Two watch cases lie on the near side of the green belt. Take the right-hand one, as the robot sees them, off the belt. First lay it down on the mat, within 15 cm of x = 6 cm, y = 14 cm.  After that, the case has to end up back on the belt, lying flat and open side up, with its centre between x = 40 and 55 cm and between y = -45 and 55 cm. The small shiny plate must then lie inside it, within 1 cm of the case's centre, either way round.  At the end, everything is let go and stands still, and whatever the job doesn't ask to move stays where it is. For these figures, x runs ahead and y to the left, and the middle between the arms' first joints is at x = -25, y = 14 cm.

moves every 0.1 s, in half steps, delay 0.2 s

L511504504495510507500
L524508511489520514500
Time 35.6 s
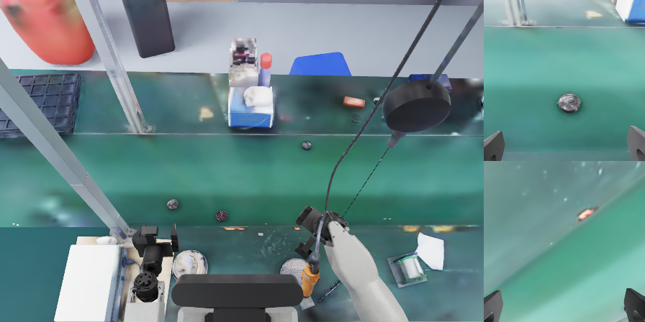C561 R563794352501595532422480560089e612777244 L440790353501535594600498499089e444783195

R502504498e539474509 L531510518485530524500
R504502499e550466514 L536508525484536530500
R516496503 L538510528482538531500
R515494505 L538512528482540531500
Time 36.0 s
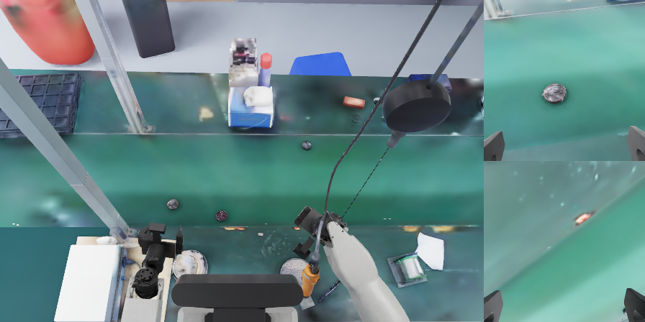C561 R563794351500595531422481559089e615775245 L448794354515547587597510478089e431784201

R502500500e535474511 L538510528482540531500
R500504498e542466512 L536510527481540533500e378486605
R514498501 L535510529481542535500e380478620
R517494505 L534510533481544537500e383470632
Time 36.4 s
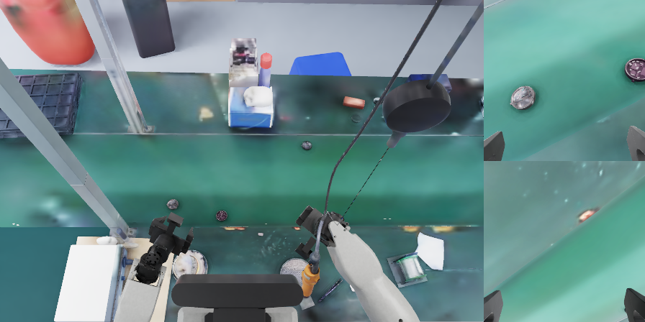C561 R563795350499595531422480559089e620771246 L456797357526560576587519455089e413783213

R506502501e529474508 L532510535481544537500e391462646
R504504499e535468509 L532510537481544537500e399452656
R516500501 L534512537478546539500e423454660
R517496505 L538514538476550542500e464468658
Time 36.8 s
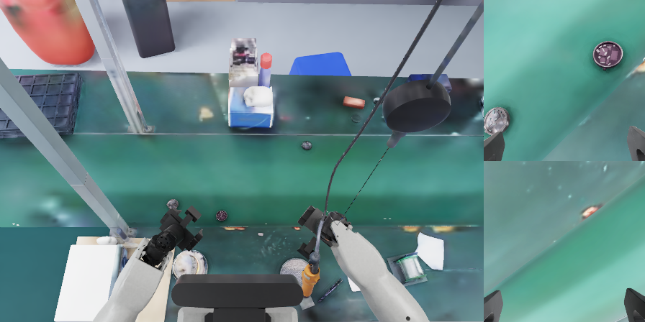C561 R566794351500595531422481559089e626766247 L465800360533574558566525430089e397779234

R508502501 L539514542475552544500e474464670
R506504499e529472506 L544514545473554546500e477452685
R507504497e533466508 L549516544471558547500e483440698
R516500499 L548518548470562553500e493430710
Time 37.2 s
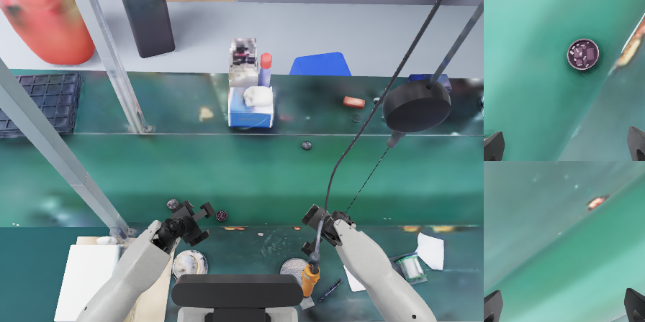C561 R567794352500595532422480559089e629763248 L472803362534583544548525416089e393776250

R515496505 L549520550467568557500e507424719
R506502501 L553520553464572560500e526420727
R506504499e522476504 L553524555461576564500e545414733
R507504497e524472504 L556524558461580568500e565410738
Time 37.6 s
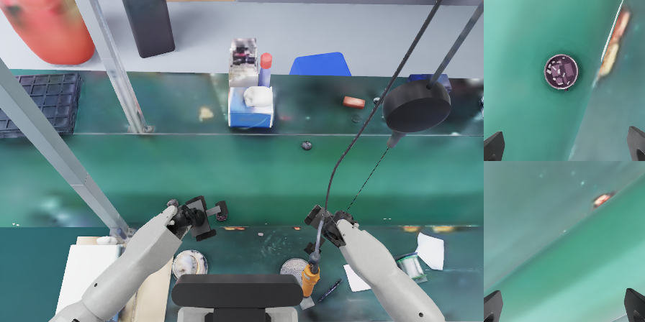C561 R570793352500595532422480559089e634758249 L479806364530592527524520405089e393771268

R514502501 L550528556460582570500e576408730
R509498504 L545532553460584570500e584404724
R504502501 L529528550468570563500e574412691
L513526549475556556500e559420660
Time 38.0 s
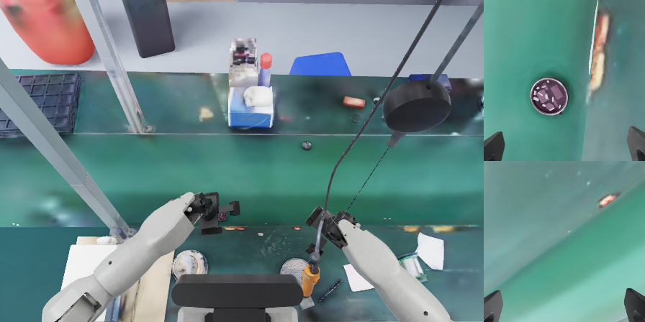C561 R572793352501595532422481559089e636756249 L486811366521597511500511401089e397766285

R500504498e515482505 L501520547483542546500e547430627
Re517478507 L494514542489530537500e535442596
R506500501 L491504537496520524500e522458565
R504500503 L494494531500508512500e511476537
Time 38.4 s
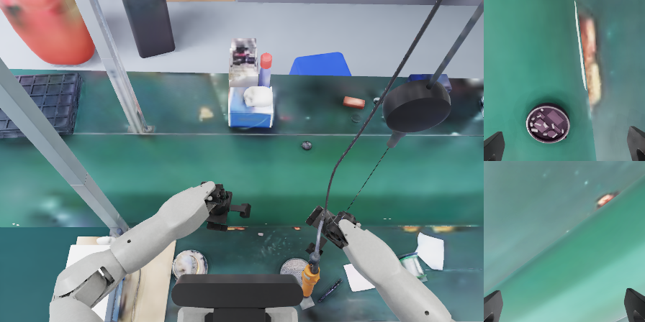C561 R571794351501595531422481559089e637755249 L488815368506600499481500402089e402761297

L496490520
L499498506
L498504500
L496504499
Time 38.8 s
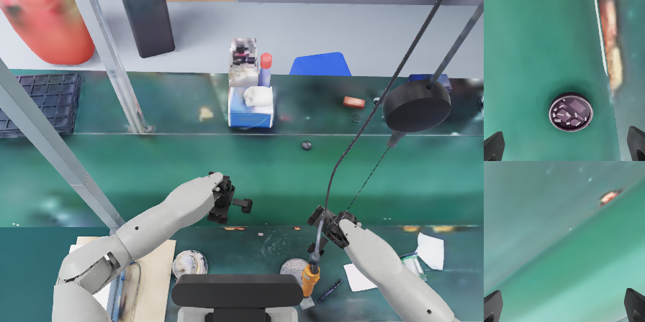C561 R572794352501595532422481560089e638753250 L487814373501600499477499403089e404757303

L496502501
hold
hold
hold
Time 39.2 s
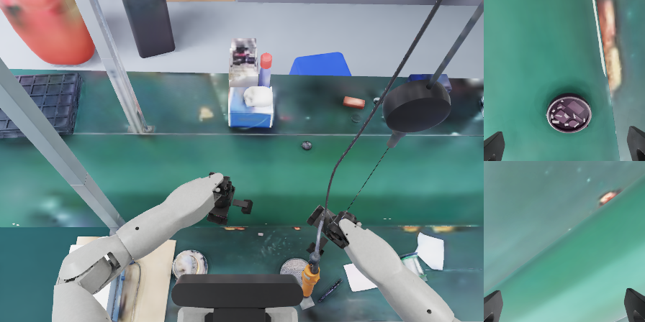C561 R572794352501595532422480560089e638753250 L487814373501600499477499403089e404757303

L498512500502500500469
L494522497502500500469
L495532493500500500483
L497538493
L498530498
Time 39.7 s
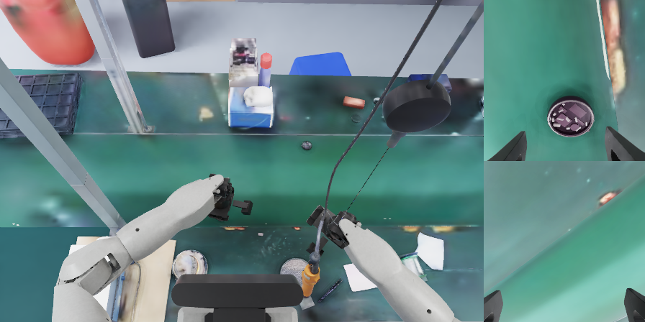C561 R572794352501595532422480560089e638753250 L487817372501600500477500403056e404758302

L500520498e500498502
L504512499e501494506
L502510498
L502506500498502500479
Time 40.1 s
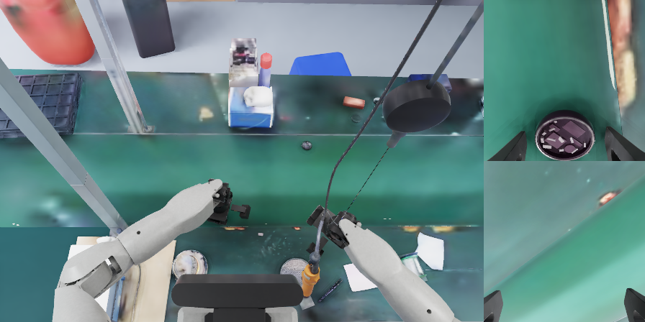C561 R572794352501595532422480560089e638753250 L486823372500600500477500403057e404759301

L500502502500500500479
L501504504500500500489
hold
hold
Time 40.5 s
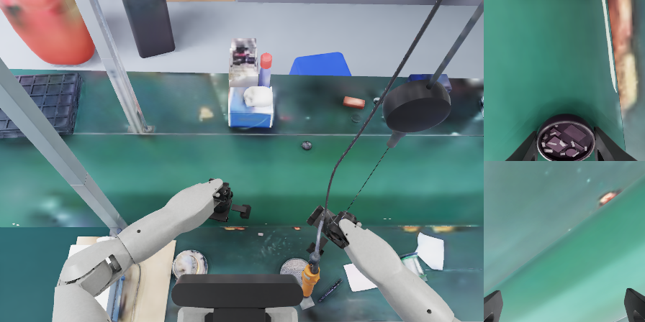C561 R572794352501595532422480560089e638753250 L486823372500600499477500403040e404758302

hold
L502486500500500500507
L502472498
L505470495
L509470496
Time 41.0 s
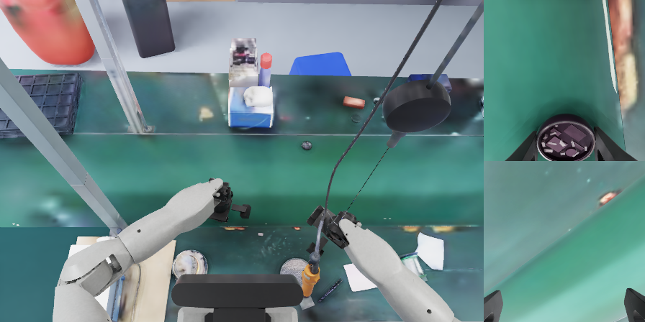C561 R572794352501595532422480560089e638753250 L487822371500600498477498403040e404758302

L502480498
L496490501
L494494501
L496496501
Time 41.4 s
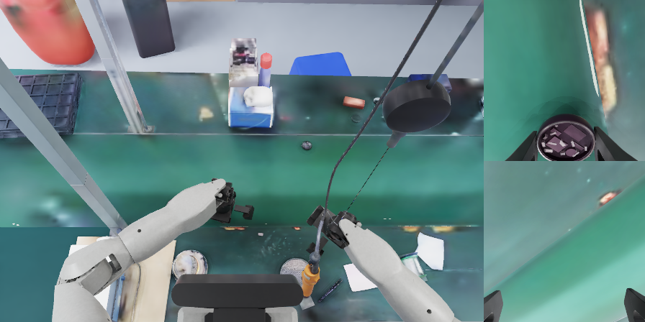C561 R572794352501595532422480560089e638753250 L488819370501600499476499403040e404757303

L498496502
L498496502
L498496502
L498496502
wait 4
L515500485
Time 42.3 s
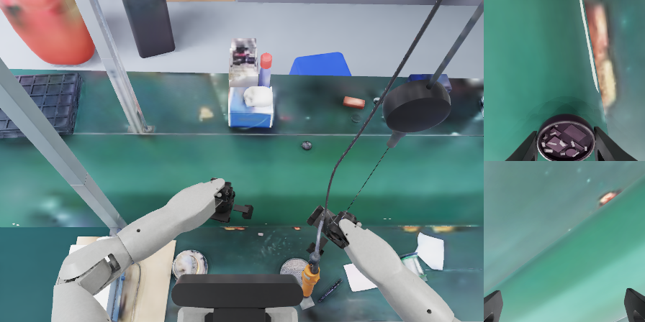C561 R572794352501595532422480560089e638753250 L488818370500600498477499403040e404757303

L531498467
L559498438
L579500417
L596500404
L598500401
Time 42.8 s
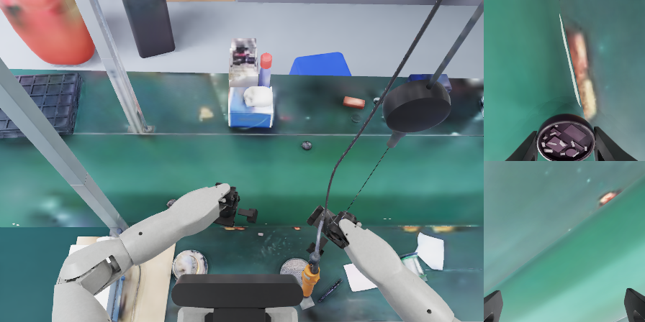C561 R572794352501595532422480560089e638753250 L495817362499600500479500402040e406759303

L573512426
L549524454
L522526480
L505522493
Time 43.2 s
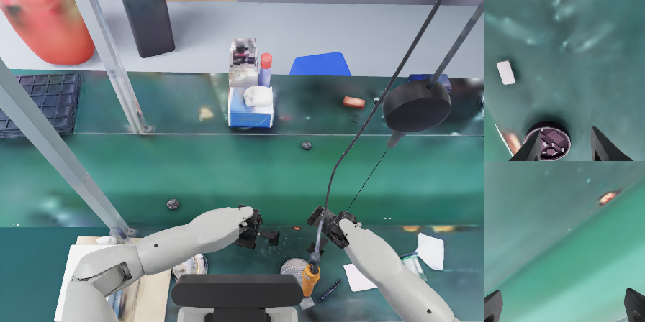C561 R572794352501595532422480560089e638753250 L511818346501600499476499403036e411762302

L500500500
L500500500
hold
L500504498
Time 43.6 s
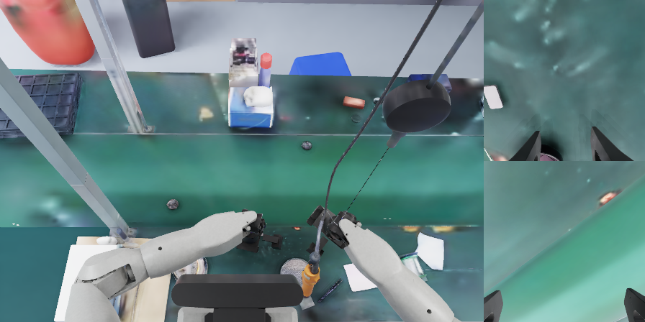C561 R572794352501595532422480560089e638753250 L511820345500600498477498403036e413764301

hold
L500490500500500500527
L500476500500500500527
L485466515500500500515
L471462537
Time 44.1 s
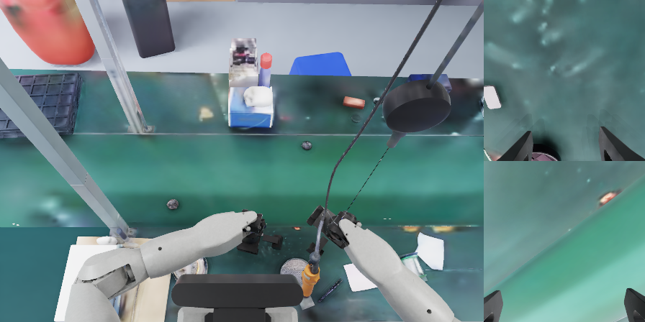C561 R572794352501595532422480560089e638753250 L511818345500600497477498403062e412762302

L464482542
L465504534502500500500
L481518513
L493526495
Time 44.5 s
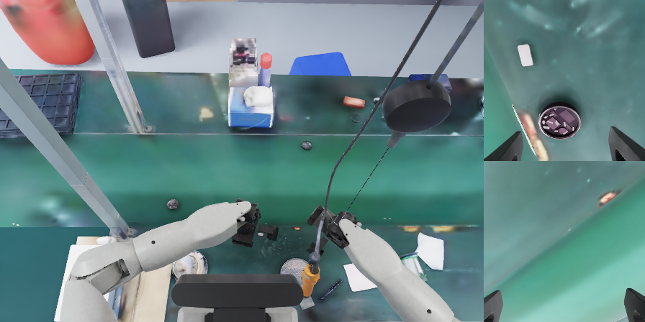C561 R572794352501595532422480560089e638753250 L505813354501600501477501403062e409760303

L502524490
L503520493
L503512494
L503508494
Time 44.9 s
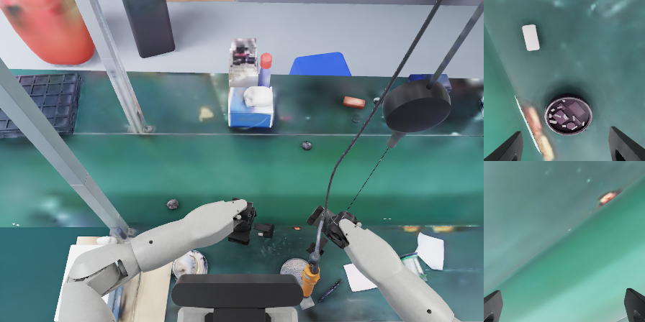C561 R572794352501595532422480560089e638753250 L504816353500600500477500403062e408760302

L505506495
L503506494
L503504496
hold
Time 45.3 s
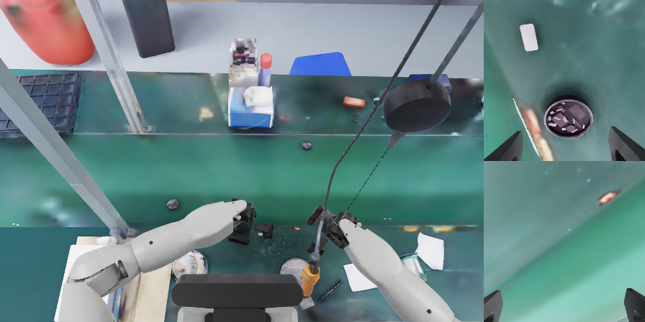C561 R572794352501595532422480560089e638753250 L504817353500600500477500403062e409761302

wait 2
L500512498500500500495
L500524498500500500495
L501526496
L501520496
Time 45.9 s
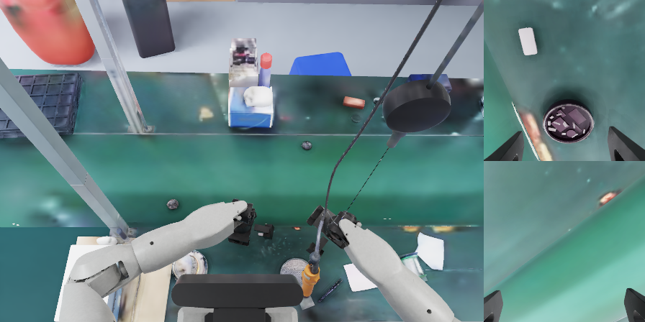C561 R572794352501595532422480560089e638753250 L504820353500600500477500403057e409762301

L500512498
L500512500
L500508500500500500478
L500504500500500500478
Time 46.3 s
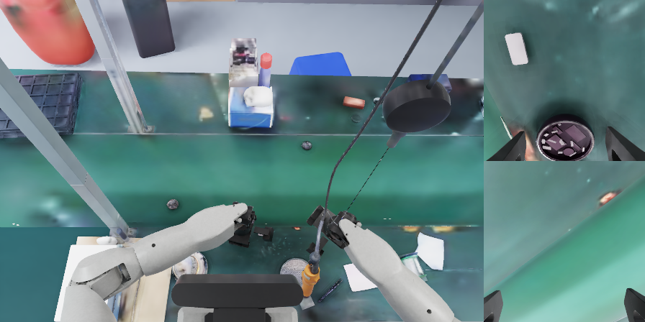C561 R572794352501595532422480560089e638753250 L504822353500600500477500403057e410763300

L502502502502500500490
hold
hold
hold
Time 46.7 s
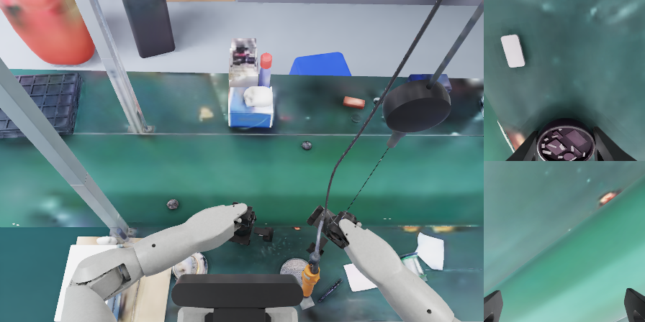C561 R572794352501595532422480560089e638753250 L505822352500600499477499403039e410763300

L502488500500500500507
L502472500
L505468497
L507468495
L502478502
L497488506
L495494503
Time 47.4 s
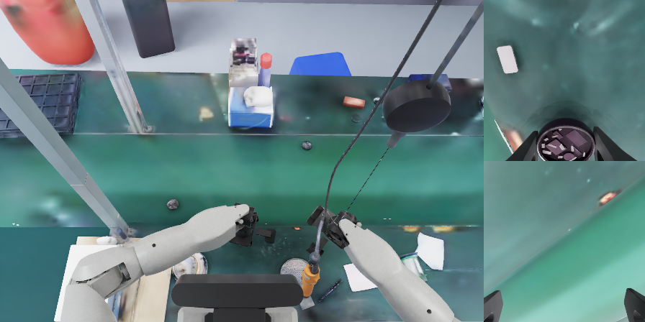C561 R572794352501595532422480560089e638753250 L506819350501600499476499403039e410762301

L495496503e499504496
L495496503
L495496503
hold
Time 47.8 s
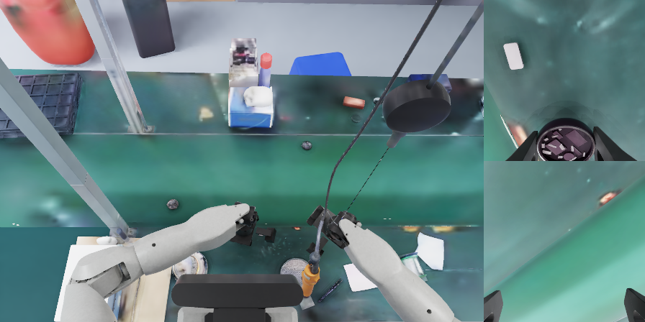C561 R572794352501595532422480560089e638753250 L506818352501600500477500403039e410762301

hold
hold
hold
hold
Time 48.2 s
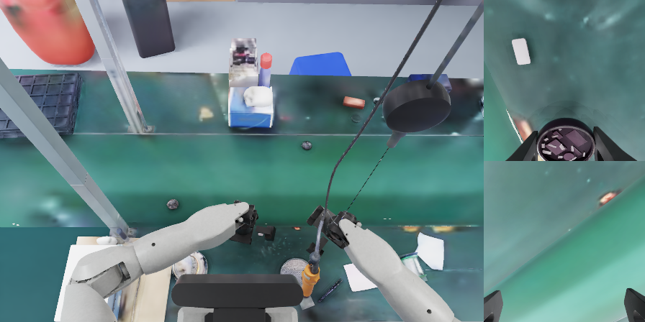C561 R572794352501595532422480560089e638753250 L506818351500600499477499403039e410762301

L513498486
L524498472
L528508469
L530518471
L517520483
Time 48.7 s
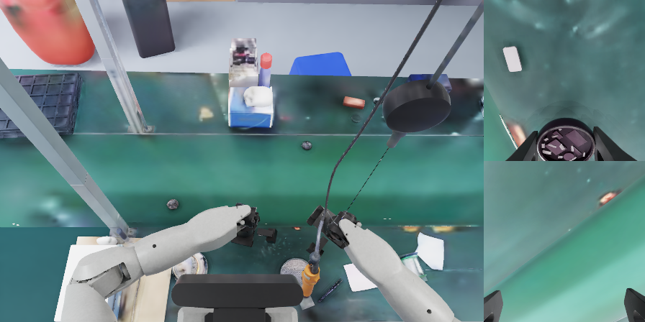C561 R572794352501595532422480560089e638753250 L508818348500600499477499403039e411763301

L507518493
L502514502
L501512506
L502508502
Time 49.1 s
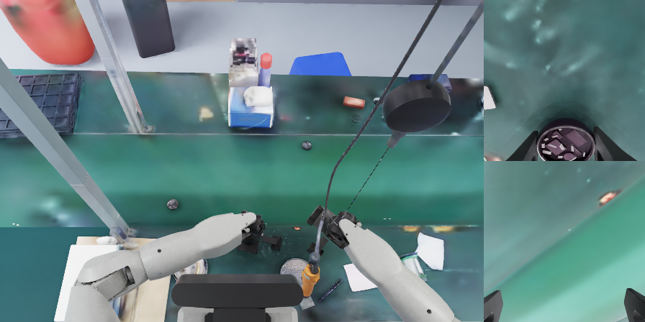C561 R572794352501595532422480560089e638753250 L510822345500600499477499403039e413765299

L502508500
L502506500500500500520e506512489
L502504500500500500520e506510489
L503506496500500500512
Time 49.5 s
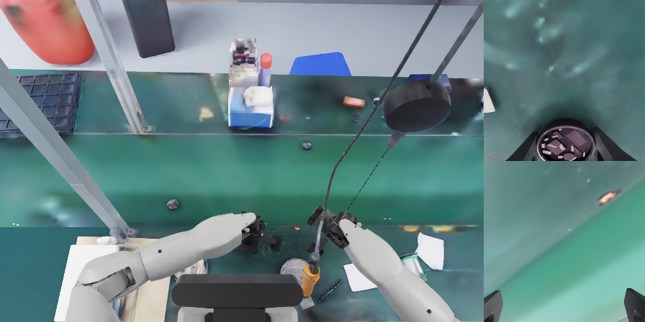C561 R572794352501595532422480560089e638753250 L510822346500600500477500403052e413766299

L501504496
L501504496
L501504496
hold
L501502496
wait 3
L500490498
L500478498
L509464508
L519452526
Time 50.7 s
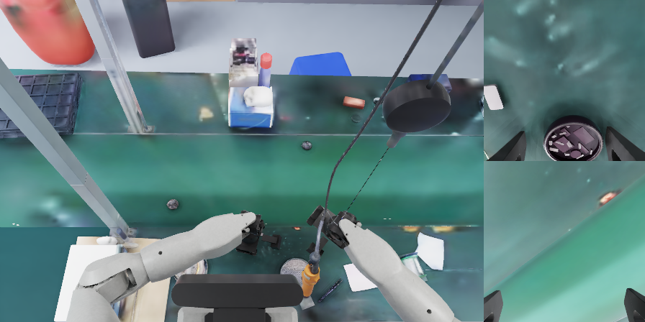C561 R572794352501595532422480560089e638753250 L511822344500600498476498403057e414766299

L535460549504498499471
L551472563505498497471
L546490549502498498484
L536494535
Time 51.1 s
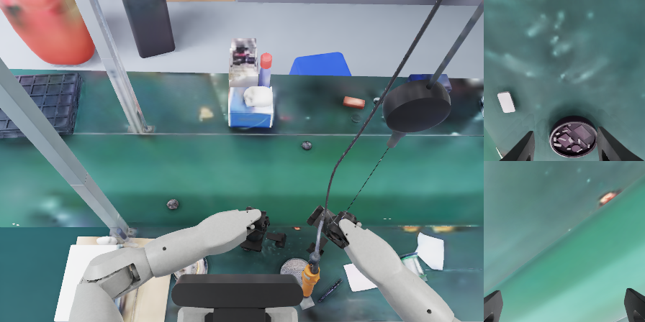C561 R572794352501595532422480560089e638753250 L516818349500600498477498403027e418765302

L518498522
L506500513
L500500510
L498502510
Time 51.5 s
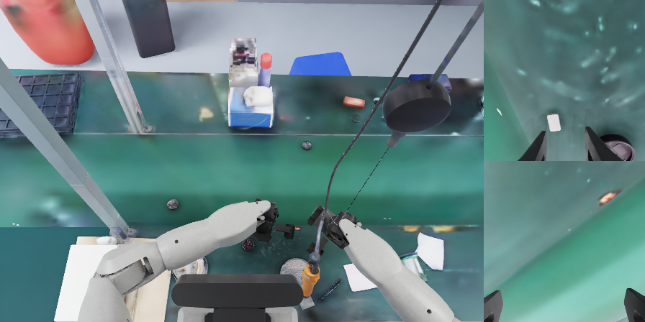C561 R572794352501595532422480560089e638753250 L521818353500600499477499403028e424765305

L498502510
L499500508
L500500508
L500498508
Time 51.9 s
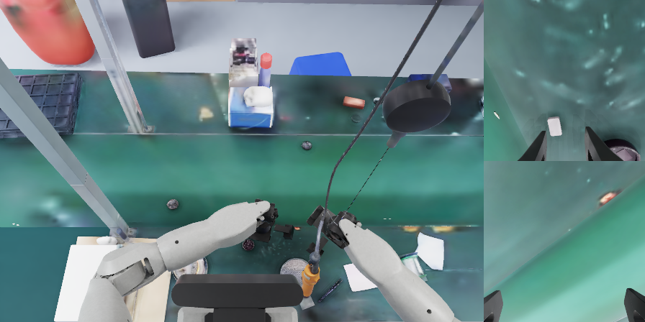C561 R572794352501595532422480560089e638753250 L521820353500600499477499403028e425765304

L500498510
L500498508
L500496508
L500494508
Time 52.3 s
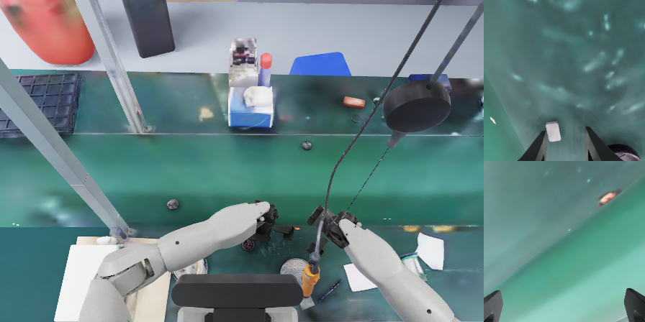C561 R572794352501595532422480560089e638753250 L521821353500600499477499403028e425766304

L500492510
L500492510
L500492508
L501494506
L500498502
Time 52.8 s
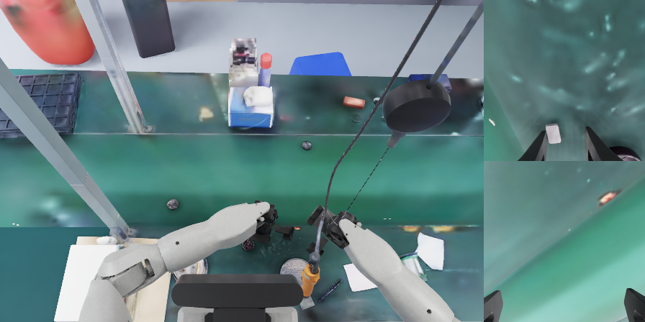C561 R572794352501595532422480560089e638753250 L521821353500600499477499403028e425766304

L500500500
L503506505
L506510509
L505514505
L502514498
L500512498
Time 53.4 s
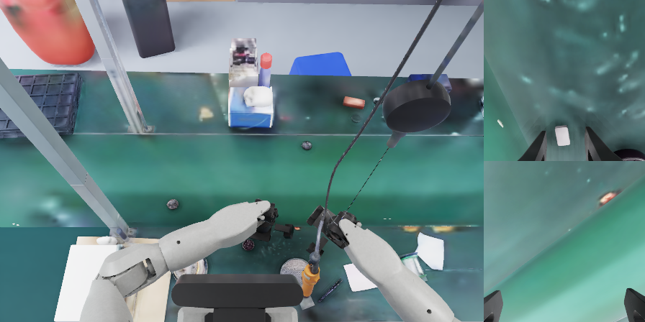C561 R572794352501595532422480560089e638753250 L521822355500600499477500403028e426766304

L498514498
L500510498502500500481
L500510498502500500480
L500512500502500500490
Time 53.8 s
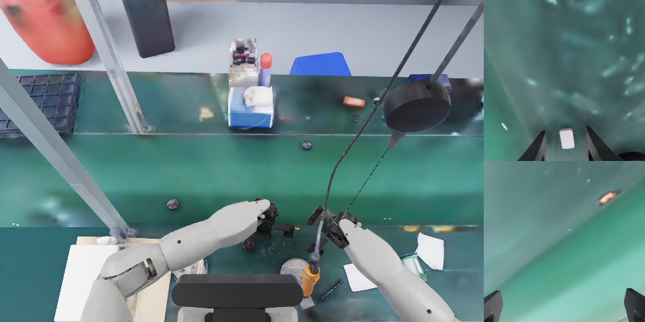C561 R572794352501595532422480560089e638753250 L522822355501600498478499403019e426766304

L497510493
L497510493
L497510493
L497494493
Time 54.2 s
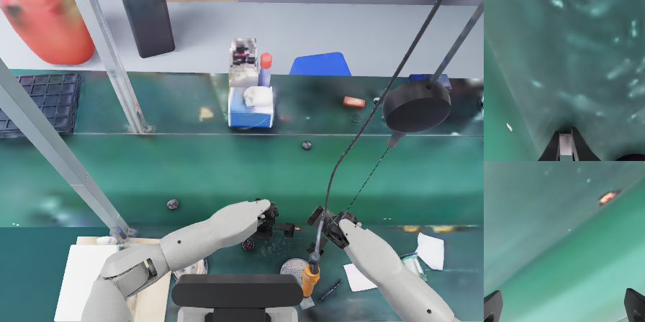C561 R572794352501595532422480560089e638753250 L522822356502600500478500403008e426766304

L497480493
L487458485
L478436486
L453446479
L436464474
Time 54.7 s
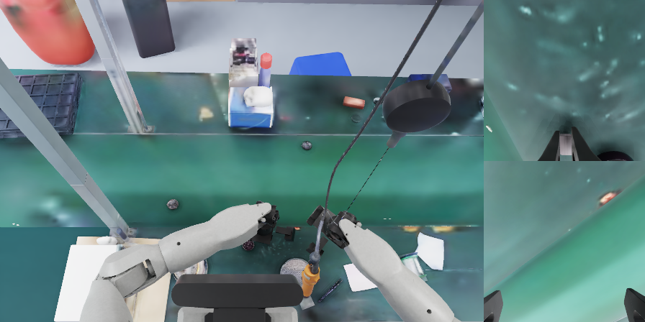C561 R572794352501595532422480560089e638753250 L521819349500600497476497403008e423765303

L437486470
L450500472
L474506485
L492502499
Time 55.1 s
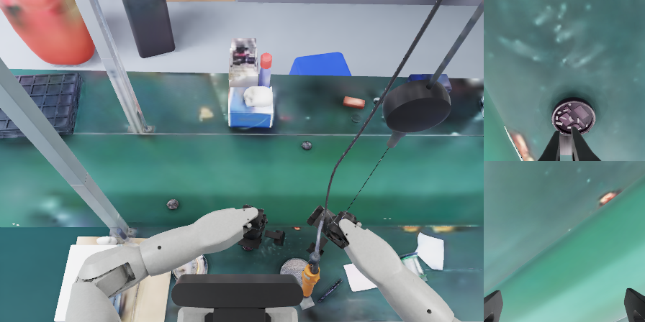C561 R572794352501595532422480560089e638753250 L510815345500600499478499403008e413763301

L501500504
L501500506
L503498507
L503500505
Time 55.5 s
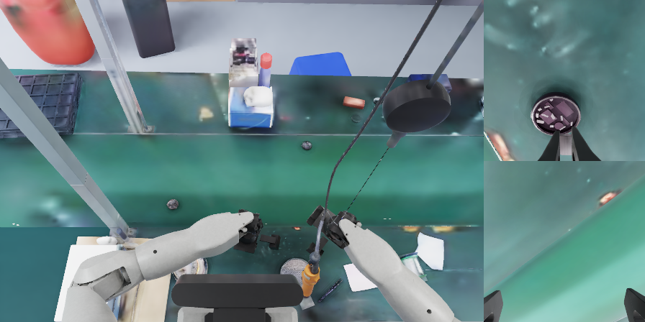C561 R572794352501595532422480560089e638753250 L509817344500600498478499403008e411764299

L503498507
L503498505
L503498505
L503496507
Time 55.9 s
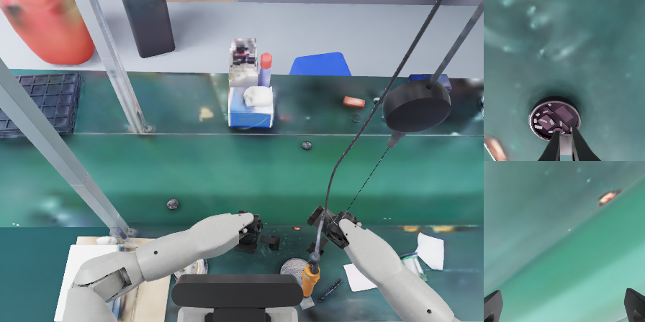C561 R572794352501595532422480560089e638753250 L509818343500600499478499403008e411765298

L503494507
L503492507
L503490507
L503490507
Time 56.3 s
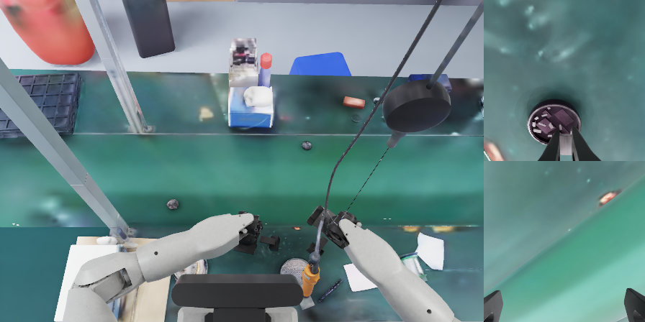C561 R572794352501595532422480560089e638753250 L509819344500600499478499403008e412765298

L503492505
L502496502
hold
L510500502
L520500502
L518504499
L508510501
L498514502
L496516501
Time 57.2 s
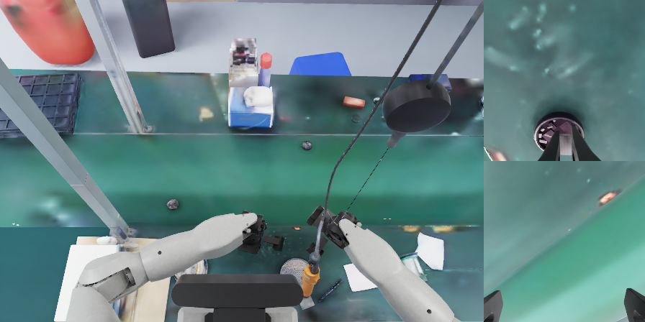C561 R572794352501595532422480560089e638753250 L512819344501600499477500403008e413766299

L496510499500500502508
L497506495500500502508
L498502500500500500506
hold
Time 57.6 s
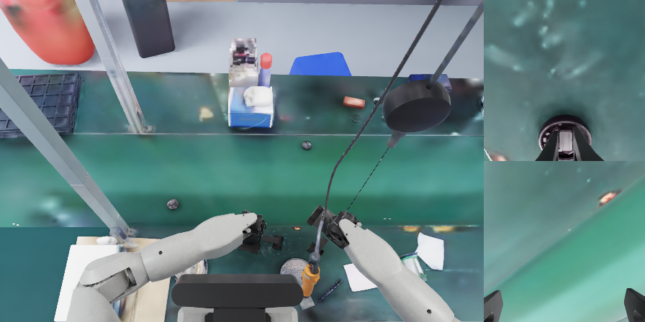C561 R572794352501595532422480560089e638753250 L512820345501600500477500403015e414766298

hold
L499502496
L498494498
L498486500
L493484505500500500538
L488486508500500500538
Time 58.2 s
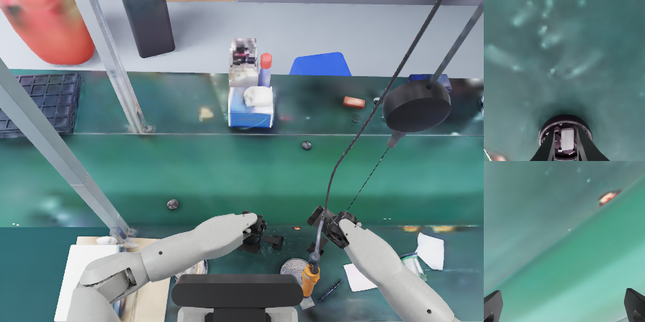C561 R572794352501595532422480560089e638753250 L512820344501600499477499403016e413766298

L488492508500498500523
L491496506502498500505
L495498503
hold
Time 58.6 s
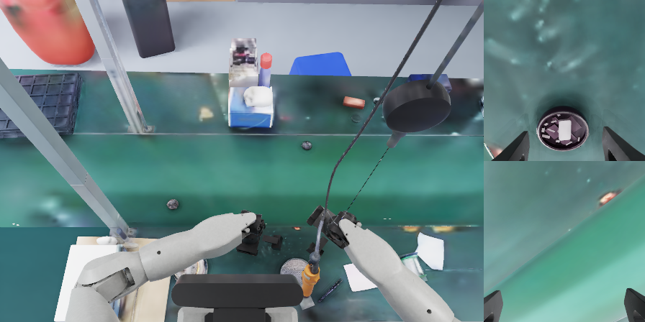C561 R572794352501595532422480560089e638753250 L511818344501600499477499403053e413765299

hold
hold
hold
L500508502
L500514502
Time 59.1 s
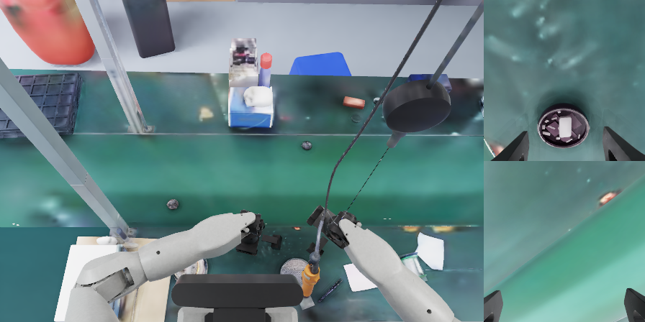C561 R572794352501595532422480560089e638753250 L510818344501600499477499403053e412765299

L500518500
L502518498
L503518494
L503516496
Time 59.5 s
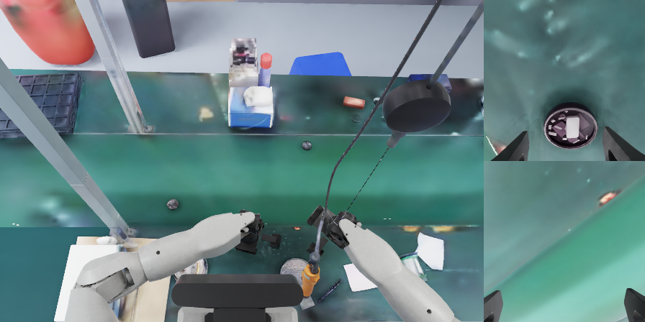C561 R572794352501595532422480560089e638753250 L510820346500600501478501402053e412766298

L505508497498502500482
L505502497498502500482
L506500499500500500492
L504500499
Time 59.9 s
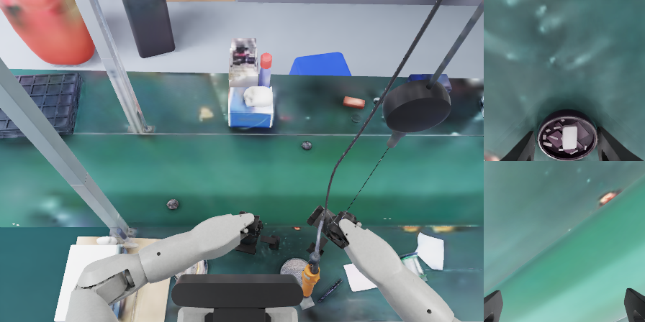C561 R572794352501595532422480560089e638753250 L509822345500600500477500403039e412766297

L504500499
L504500499
L502486500
L502472502
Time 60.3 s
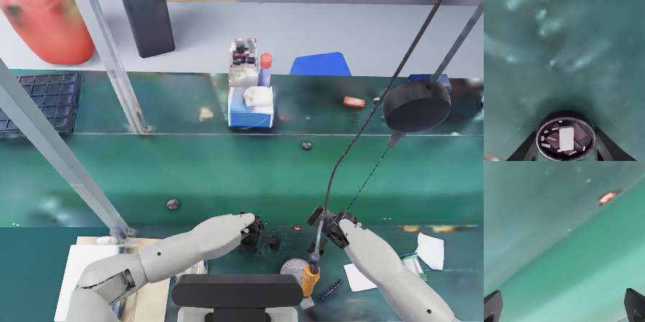C561 R572794352501595532422480560089e638753250 L510822345500600500477500403039e413766298

L499470508
L499470516
L497482514
L497494506
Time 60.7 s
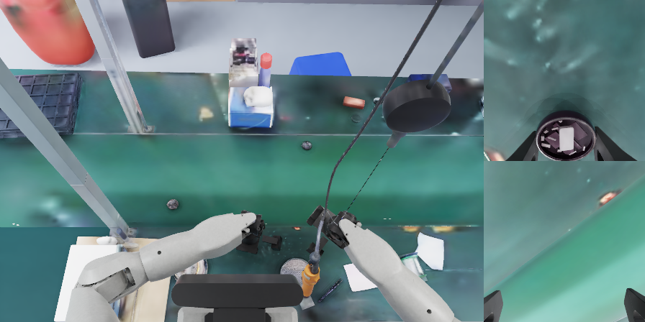C561 R572794352501595532422480560089e638753250 L511818345500600499477499403039e413765299

hold
hold
hold
hold
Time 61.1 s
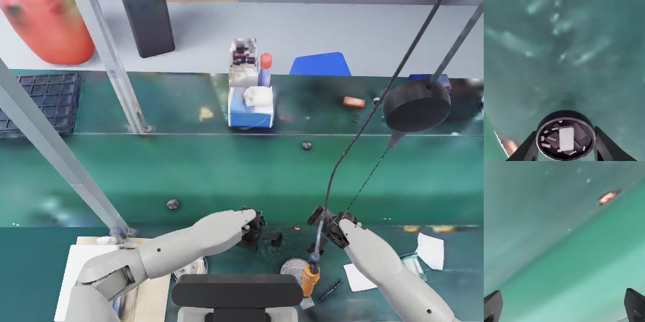C561 R572794352501595532422480560089e638753250 L511817346500600499477500403039e414764301

L499500516
L500500533
L502500565
L505494591
L510490610
L511490614
L510494616
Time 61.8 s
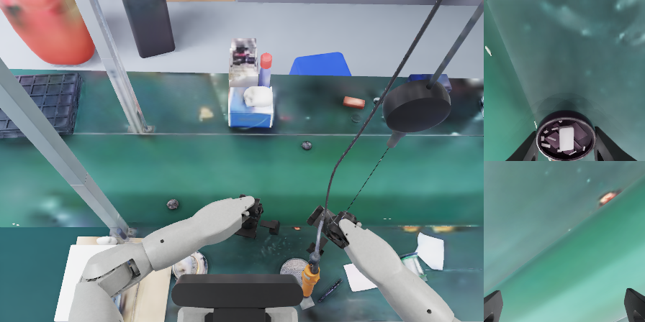C561 R572794352501595532422480560089e638753250 L509818362500600499478499403039e419763305

L510492616
L512492616
L512490616
L514492610e571454552
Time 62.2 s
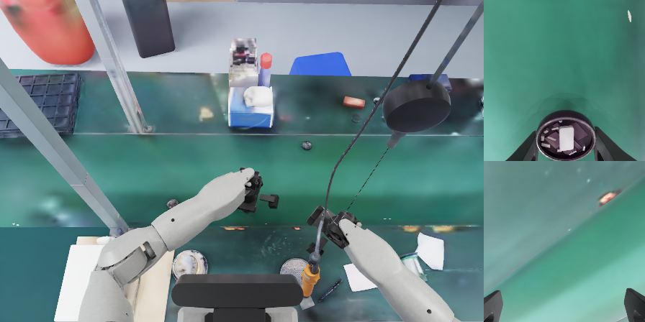C561 R572794352501595532422480560089e638753250 L509818385500600499478499403039e430758313

L515494605e576450551
L510504575
L512516545
L512518514
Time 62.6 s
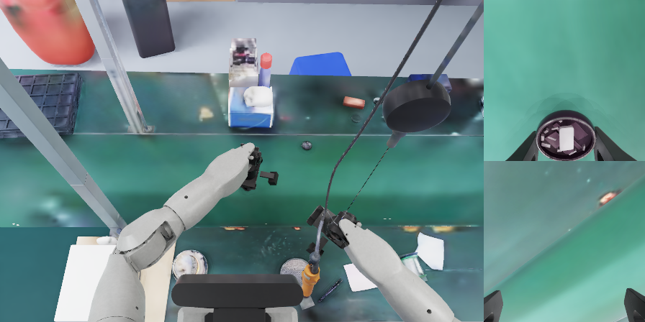C561 R572794352501595532422480560089e638753250 L510818406500600500478500402039e441751321

L509522498
L505518495
L506512499
L506510499
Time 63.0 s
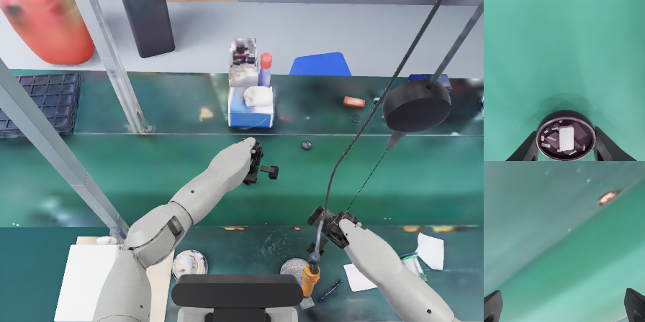C561 R572794352501595532422480560089e638753250 L511821408500600500478500402039e446750322

L507512497
L507508497498502498520
L505504497498502500520
L505502497500500500512
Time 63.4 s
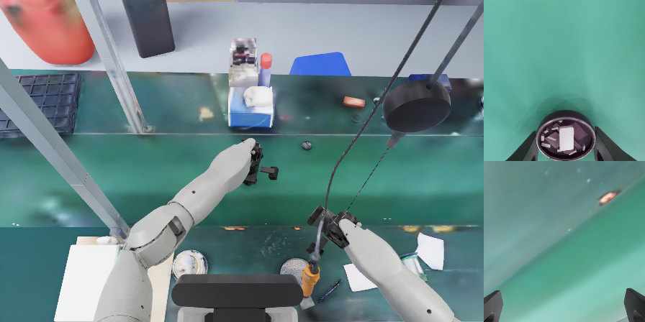C561 R572794352501595532422480560089e638753250 L511822408500600500478500403046e447750322

L506500499
L504502499
hold
hold
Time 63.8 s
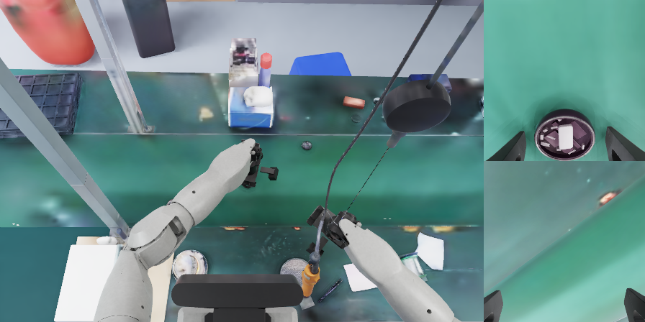C561 R572794352501595532422480560089e638753250 L511823408500600500478500402058e447750322

hold
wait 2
L500484500
L500470500
L493446497
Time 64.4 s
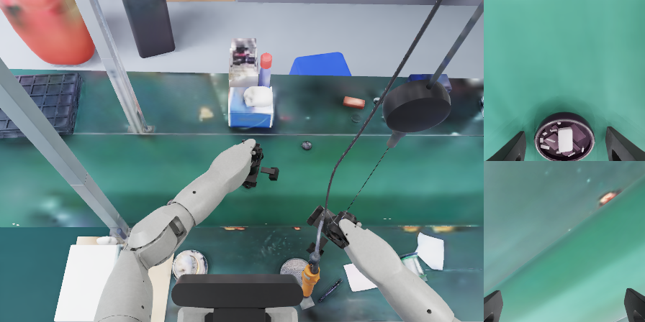C561 R572794352501595532422480560089e638753250 L512822407500600500478500403058e446750322

L483432495
L474440499
L473454501
L484478499
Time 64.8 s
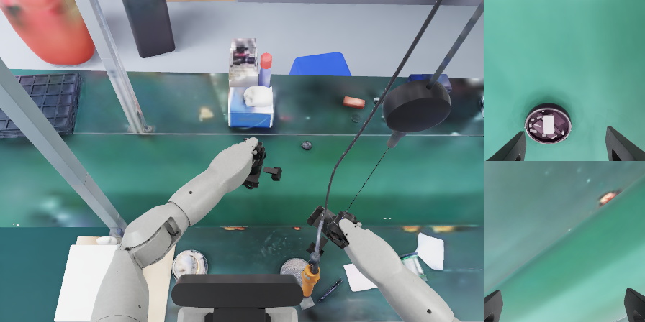C561 R572794352501595532422480560089e638753250 L512812404501600499477499403058e442749323

L489492502e487490506
L493500503e493490505
L493498503
L493496505
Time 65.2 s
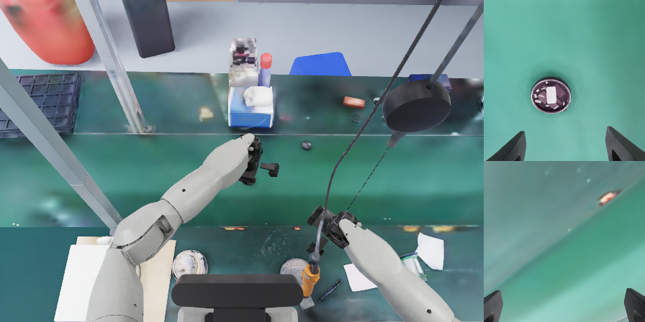C561 R572794352501595532422480560089e638753250 L511810403500600499476499403058e438748323

L495494505
L493498503
L496500501
hold
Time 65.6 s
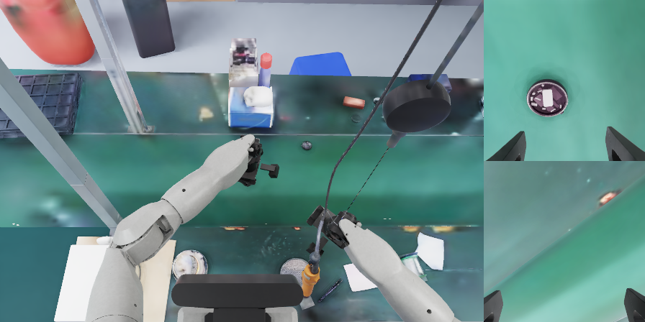C561 R572794352501595532422480560089e638753250 L510810404501600499477499403058e438747324

hold
hold
hold
hold
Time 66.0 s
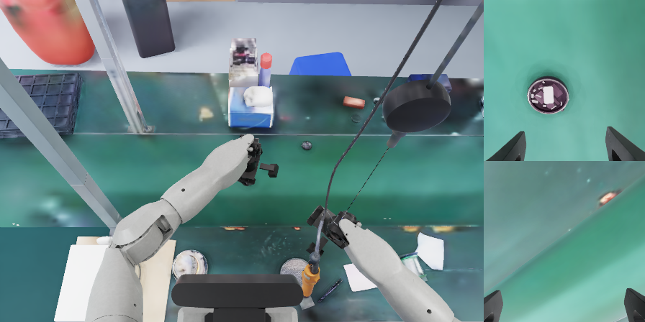C561 R572794352501595532422480560089e638753250 L510810404500600499477499403058e438747324

hold
hold
hold
hold
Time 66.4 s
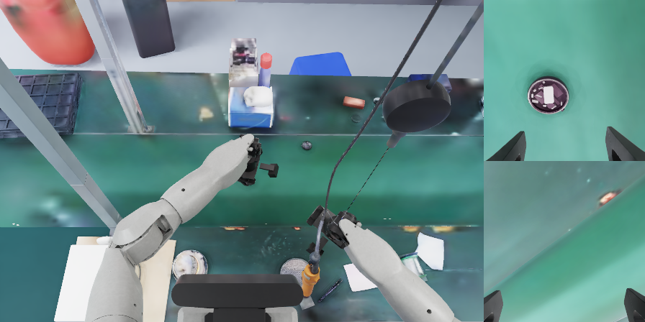C561 R572794352501595532422480560089e638753250 L510810404501600499477499403058e438747324

hold
hold
hold
hold
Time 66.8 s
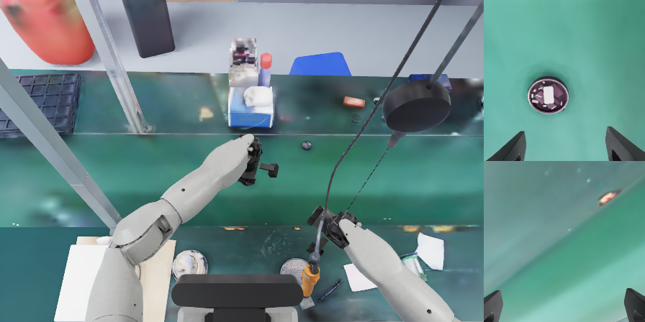C561 R572794352501595532422480560089e638753250 L510810404501600499477499403058e438747324

done
